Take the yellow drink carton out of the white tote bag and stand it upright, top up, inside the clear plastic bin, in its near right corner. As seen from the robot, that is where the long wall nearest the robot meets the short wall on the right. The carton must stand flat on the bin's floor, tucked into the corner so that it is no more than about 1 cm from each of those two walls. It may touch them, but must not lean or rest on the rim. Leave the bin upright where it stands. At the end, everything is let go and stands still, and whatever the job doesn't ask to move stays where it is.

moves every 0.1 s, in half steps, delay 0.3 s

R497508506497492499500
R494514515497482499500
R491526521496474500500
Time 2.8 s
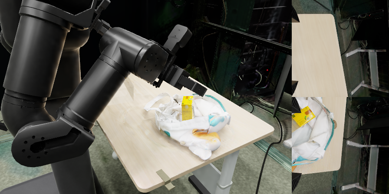C530 R540588418566559546557500418095e444575344 L474587542580558516521498402095e368575484

R490532524493468499500e552454420
R489536526493466499500e562450421
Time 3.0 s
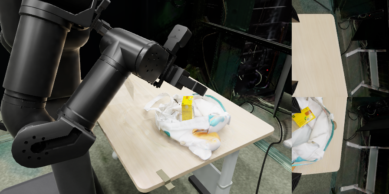C530 R540590420563559551564499423095e447573339 L474587542580558516521498402095e368575484

R491538525493466499500
R491538525493466499500
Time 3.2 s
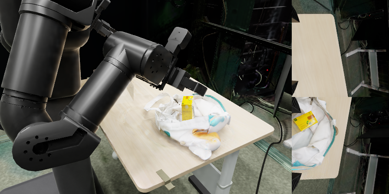C530 R539591422559560555570497429095e451569333 L474587542580558516521498402095e368575484

R493536524493466499500
R495532525493468499500
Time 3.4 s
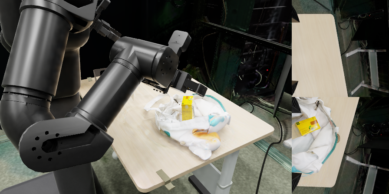C530 R538596425550561562580495440095e458564325 L474587542580558516521498402095e368575484

R498526522493474499500
R498520517495480498500
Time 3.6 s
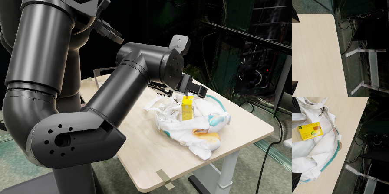C530 R537599428542562566587493451095e464560322 L474587542580558516521498402095e368575484

R499512510497488499500
R498512508498490501500
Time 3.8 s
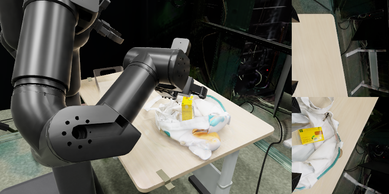C530 R537601430538563568590492457095e468558321 L474587542580558516521498402095e368575484

R499510510500488500500
R500510509497488499500
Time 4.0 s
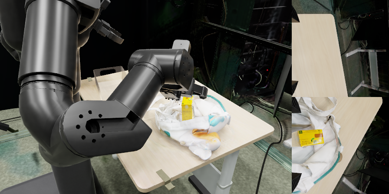C530 R537602431535564569592491461095e471557320 L474587542580558516521498402095e368575484

R500512509497490499500
R499510510497488499500
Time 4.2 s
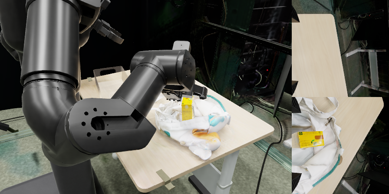C530 R537603432532564570593491465095e473556320 L474587542580558516521498402095e368575484

R498512508497488499500
R501506506499494498500
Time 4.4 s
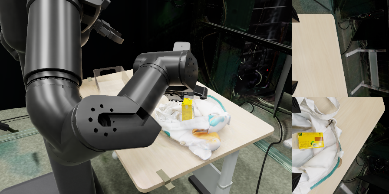C530 R537604433530564570595491469095e475555320 L474587542580558516521498402095e368575484

hold
hold
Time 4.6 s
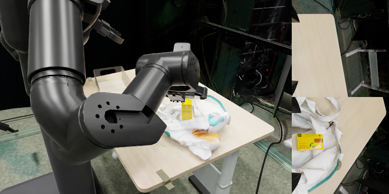C530 R537605434527565571596490473095e477555320 L474587542580558516521498402095e368575484

hold
hold
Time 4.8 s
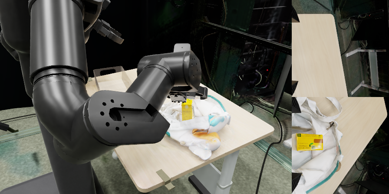C530 R537605434526565571596490474095e477554320 L474587542580558516521498402095e368575484

R505518518500500500494
R510532531500500500494
R507530530500500500495
R507522526502500499486
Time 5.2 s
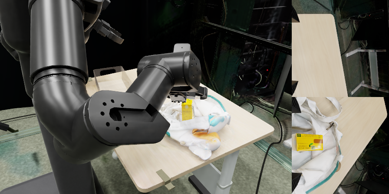C530 R537606435527565571596490473094e478556321 L474587542580558516521498402095e368575484

R506520524502500499488
R506520519500500500490
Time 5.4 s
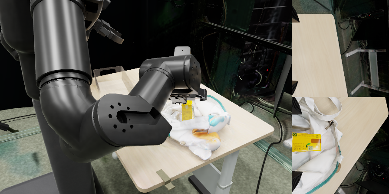C530 R538610438527565571596490473089e479558324 L474587542580558516521498402095e368575484

R505516518
R505512513
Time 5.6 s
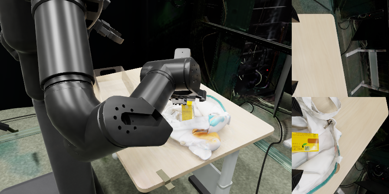C530 R539612440527564572596489473081e480560326 L474587542580558516521498402095e368575484

R502510512
R502506508
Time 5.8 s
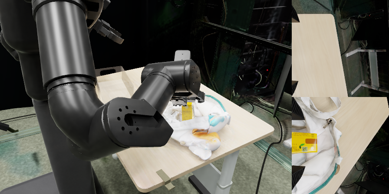C530 R540613442527565571596489473077e480561327 L474587542580558516521498402095e368575484

R502506508500500500492
R503508510499500498492
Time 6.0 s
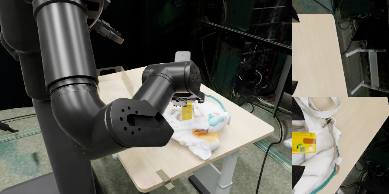C530 R540614443527565571596489473077e481562329 L474587542580558516521498402095e368575484

R501508511502500499494
R501506506
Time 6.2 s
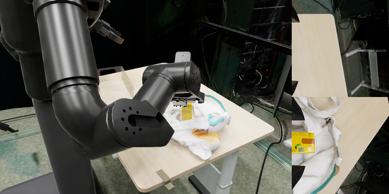C530 R540615444527565571596489473076e481562329 L474587542580558516521498402095e368575484

R501504502500500500460
R498502501498500501460
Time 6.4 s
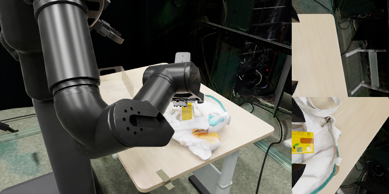C530 R541616445528564572596488473070e481563330 L474587542580558516521498402095e368575484

R498500501500500500464
R498498501500500500483
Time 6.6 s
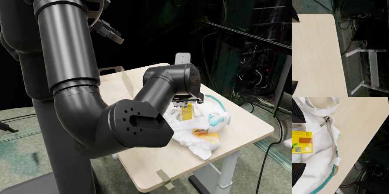C530 R541616445528564572596488473062e481563330 L474587542580558516521498402095e368575484

R498498501500500500488
R498498501500500500488
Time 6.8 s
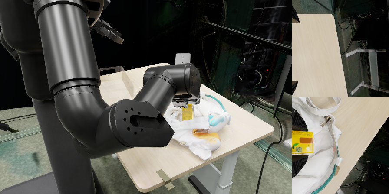C530 R541616445528564571596488473039e481563331 L474587542580558516521498402095e368575484

R501498502500500500488
hold
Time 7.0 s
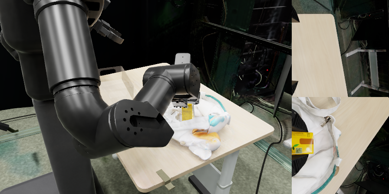C530 R541616445528564571596488473039e481563331 L474587542580558516521498402095e368575484

hold
hold
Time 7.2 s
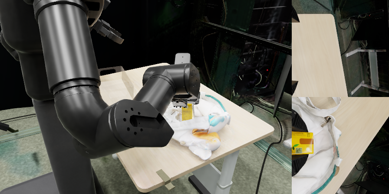C530 R541616445528565571596488473038e481563331 L474587542580558516521498402095e368575484

hold
R496470502
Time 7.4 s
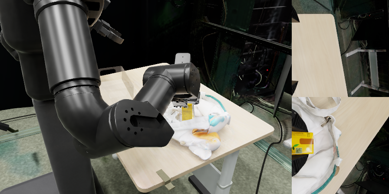C530 R541616445528565571596488473038e481563331 L474587542580558516521498402095e368575484

R495442503
R486408512502492499490
R476394518500484500490
R454396529500482500490
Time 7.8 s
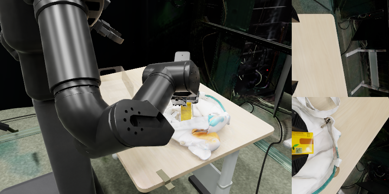C530 R538610445526565571596490474038e483562330 L474587542580558516521498402095e368575484

R440408537502482499490
R433436541503484501490
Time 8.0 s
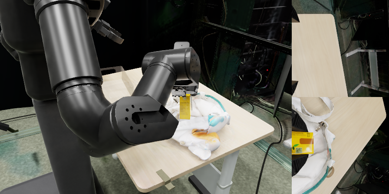C530 R536602447522566572597491479038e485561331 L474587542580558516521498402095e368575484

R439458538500488500490
R438472533501488502490
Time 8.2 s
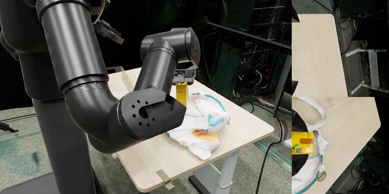C530 R530594450517566573598491484038e488561333 L474587542580558516521498402095e368575484

R460478524503492501490
R461488521500492500490
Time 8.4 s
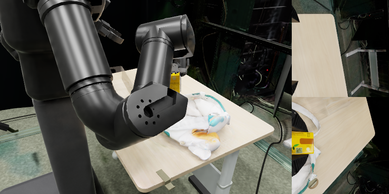C530 R523590453514566573599492488038e490563336 L474587542580558516521498402095e368575484

R447490529498490501490e519506531
R431486537499488503490e519510540
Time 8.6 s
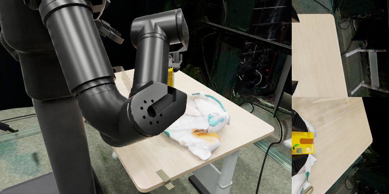C530 R518587456511566575599493492038e491564339 L474587542580558516521498402095e368575484

R460490524500492500490
R459492525503492501490
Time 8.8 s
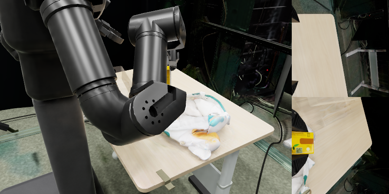C530 R513586459508566574600493495039e492565342 L474587542580558516521498402095e368575484

R447498529501490502490
R431496537499488503490
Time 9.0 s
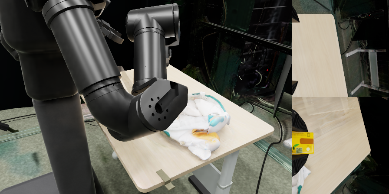C530 R508585462505566575600494499039e493566345 L474587542580558516521498402095e368575484

R458496523498492501490e516502530
R456498524501492502490e519496522
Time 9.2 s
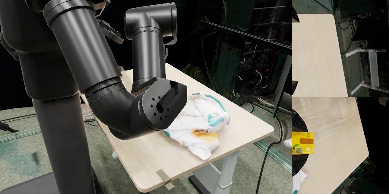C530 R503585464503566575600494501039e494567349 L474587542580558516521498402095e368575484

R455506526500492500490
R430506535499488503490
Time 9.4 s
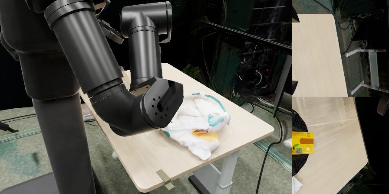C530 R496584467499566575600495506039e494568352 L474587542580558516521498402095e368575484

R456502524499492503490
R458502523499492503490e514498526
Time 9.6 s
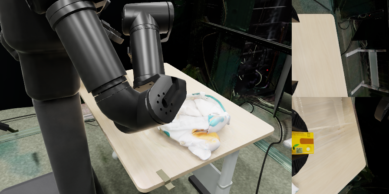C530 R493585470498566575600495508039e495569356 L474587542580558516521498402095e368575484

R449508528498490501490e515496533
R437510534499488503490
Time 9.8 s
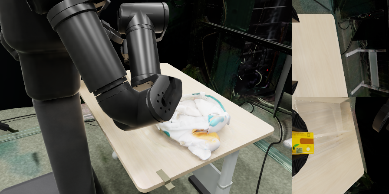C530 R487585473494567574599496511039e495570360 L474587542580558516521498402095e368575484

R458506523499492503490
R457508521499492503490
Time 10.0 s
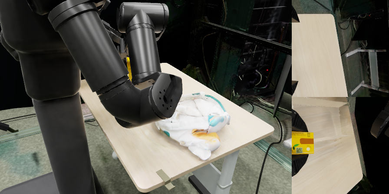C530 R482586475492567574599496514039e496570363 L474587542580558516521498402095e368575484

R449510528498492501490e512496535
R436512532499490503490e514494538
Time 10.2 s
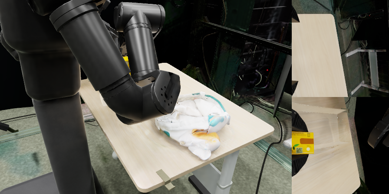C530 R477586478488567573598497518039e496571367 L474587542580558516521498402095e368575484

R462508523498492501490
R467508518498494501490
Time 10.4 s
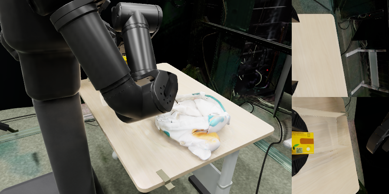C530 R471587480486567573598498521039e496571370 L474587542580558516521498402095e368575484

R468508517500494500490
R467508515499494503490e522486515
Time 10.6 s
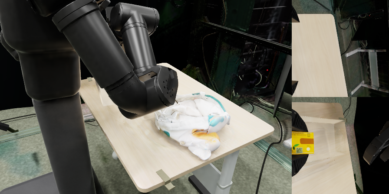C530 R467588483483567572597498524039e497571373 L474587542580558516521498402095e368575484

R475506513e530480513
R488508511499498498490
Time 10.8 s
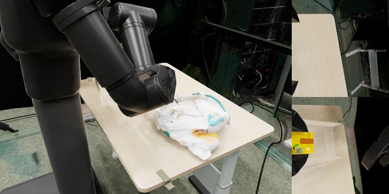C530 R462588485481567572596499526039e497570376 L474587542580558516521498402095e368575484

R488508507
R488504507500496500490
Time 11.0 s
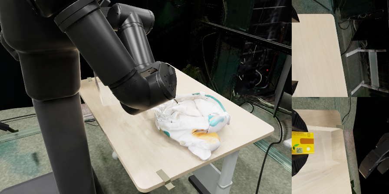C530 R461588486480567572596499527039e499569377 L474587542580558516521498402095e368575484

R488504507e527480508
R489504508e532476508
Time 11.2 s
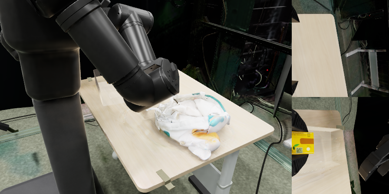C530 R459589487480567571596499528039e500569378 L474587542580558516521498402095e368575484

R494508506497498499490
R493506504
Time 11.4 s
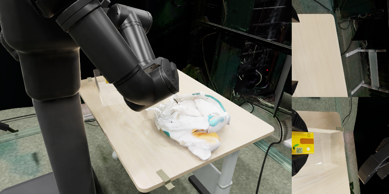C530 R457589488479566572596499529039e502567379 L474587542580558516521498402095e368575484

R495502503
Re511490499
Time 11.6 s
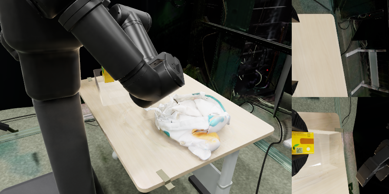C530 R457589488479567571596499529039e504566380 L474587542580558516521498402095e368575484

Re512490498
R504504500
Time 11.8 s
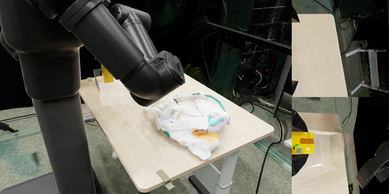C530 R456589489478567571595499530039e504565381 L474587542580558516521498402095e368575484

R504504500
R504502500
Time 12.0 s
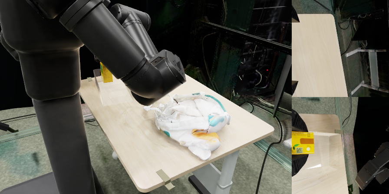C530 R456589489478567571595499530039e505565381 L474587542580558516521498402095e368575484

hold
hold
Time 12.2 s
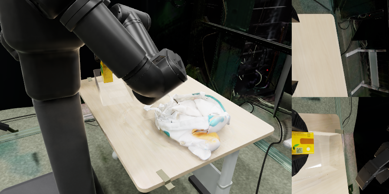C530 R456589489478567571595499530039e505564381 L474587542580558516521498402095e368575484

hold
R499510507
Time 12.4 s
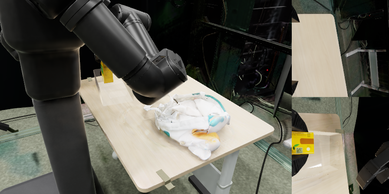C530 R456590489478567571595499530039e505564381 L474587542580558516521498402095e368575484

R496520514
R495542507
R493556499
R493572488
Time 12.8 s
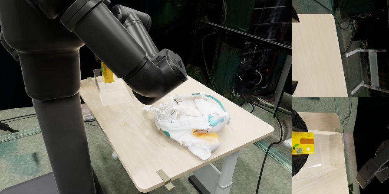C530 R457592490479567571596499529038e505564380 L474587542580558516521498402095e368575484

R490572485
R489550488
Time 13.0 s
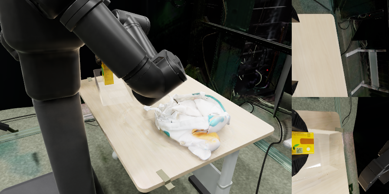C530 R457598491479567572596499529038e505565378 L474587542580558516521498402095e368575484

R490542490
R492538493
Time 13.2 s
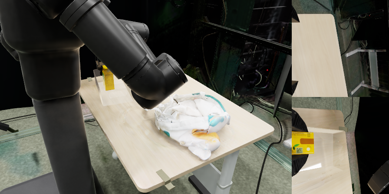C530 R456603490479567571596499530038e505565376 L474587542580558516521498402095e368575484

R492542489
R493528492
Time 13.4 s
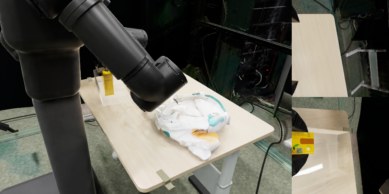C530 R455606490479567571596499530038e504565374 L474587542580558516521498402095e368575484

R493520490
R493518490
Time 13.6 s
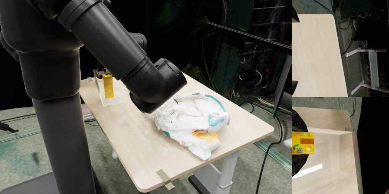C530 R455611488479567571595499530038e504566373 L474587542580558516521498402095e368575484

R490518490
R491516491
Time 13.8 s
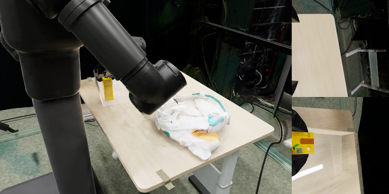C530 R455612488479567571596499530038e504566372 L474587542580558516521498402095e368575484

R493514492
R494514494
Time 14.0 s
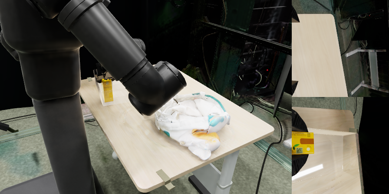C530 R454614487479567571596499530038e504566372 L474587542580558516521498402095e368575484

R493514492
R492512493
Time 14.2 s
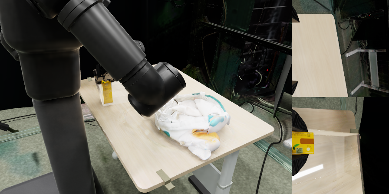C530 R454615487479567571596499530038e503566371 L474587542580558516521498402095e368575484

R494508494
R495506496
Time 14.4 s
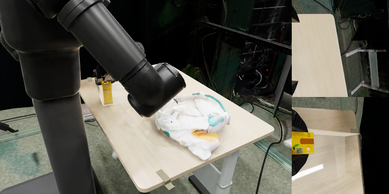C530 R454616487479567571596499529038e503566371 L474587542580558516521498402095e368575484

R495506496
R495506496
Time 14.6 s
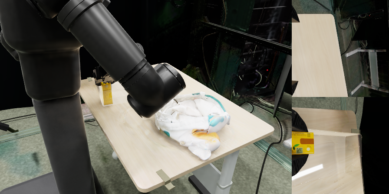C530 R454616486479567571596499529038e503566370 L474587542580558516521498402095e368575484

R495506496
R495506496
R495506496
R495506496
R495506496498500501528
R497506495498500501528
R498502496498500501522
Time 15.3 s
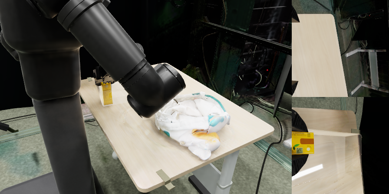C530 R454616487479567571596499530038e503566370 L474587542580558516521498402095e368575484

R504496503500500500508
R505494504
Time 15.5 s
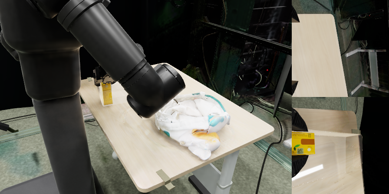C530 R452618485478568570595500530060e503567370 L474587542580558516521498402095e368575484

R505494504
R502496504
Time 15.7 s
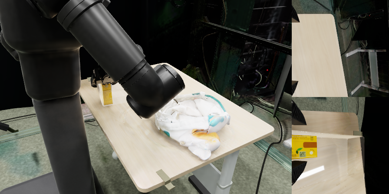C530 R452618485478568570595500530064e503567370 L474587542580558516521498402095e368575484

hold
R504478486
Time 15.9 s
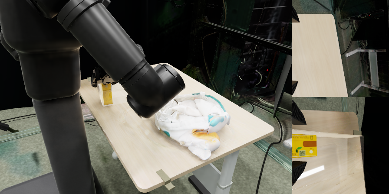C530 R453617486478568570595500530064e503567370 L474587542580558516521498402095e368575484

R508458473
R517434459
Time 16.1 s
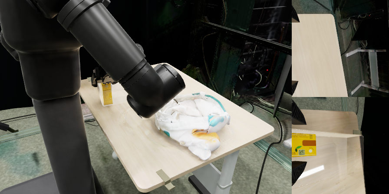C530 R453617485478568570595500530064e503566370 L474587542580558516521498402095e368575484

R520422448
R523416442
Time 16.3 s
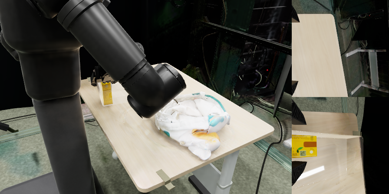C530 R453613483478568570595500530064e504565368 L474587542580558516521498402095e368575484

R524416439
R516450466e504488466
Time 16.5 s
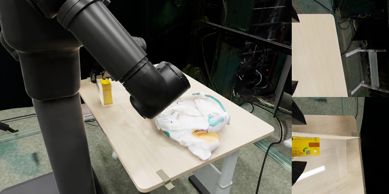C530 R455606477477568570595501530064e506563364 L474587542580558516521498402095e368575484

R510482493e495502487
hold
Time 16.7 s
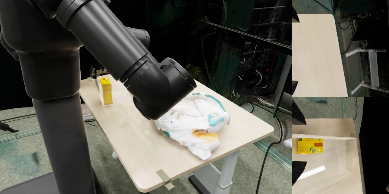C530 R457598471477568570595501530064e508560360 L474587542580558516521498402095e368575484

hold
hold
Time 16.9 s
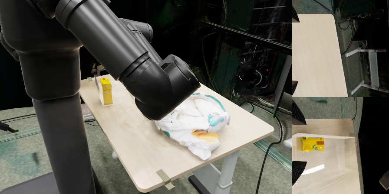C530 R458596470478568570595500530064e508560358 L474587542580558516521498402095e368575484

hold
hold
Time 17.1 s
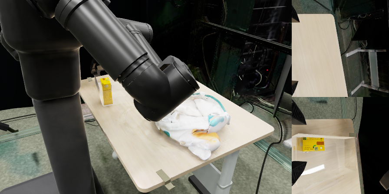C530 R458596470478567570595500530064e508560357 L474587542580558516521498402095e368575484

hold
hold
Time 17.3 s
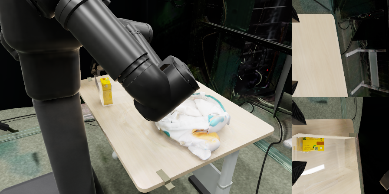C530 R458596470478567570595500530064e507560357 L474587542580558516521498402095e368575484

hold
hold
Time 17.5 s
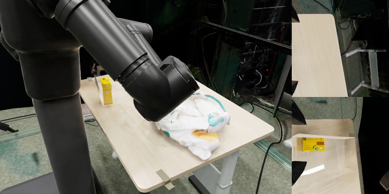C530 R458596470478567570595500530064e507560357 L474587542580558516521498402095e368575484

hold
hold
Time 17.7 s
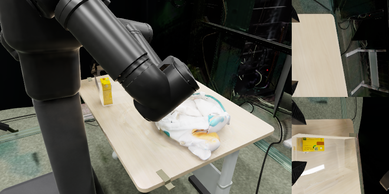C530 R458596470478567570595500530064e507560357 L474587542580558516521498402095e368575484

hold
hold
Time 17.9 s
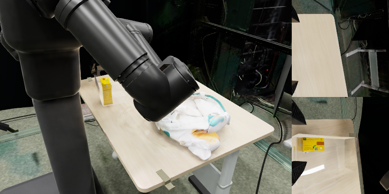C530 R458596470478567570595500530064e507560357 L474587542580558516521498402095e368575484

hold
hold
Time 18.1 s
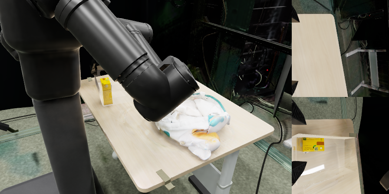C530 R458596470478567570595500530064e507560357 L474587542580558516521498402095e368575484

done
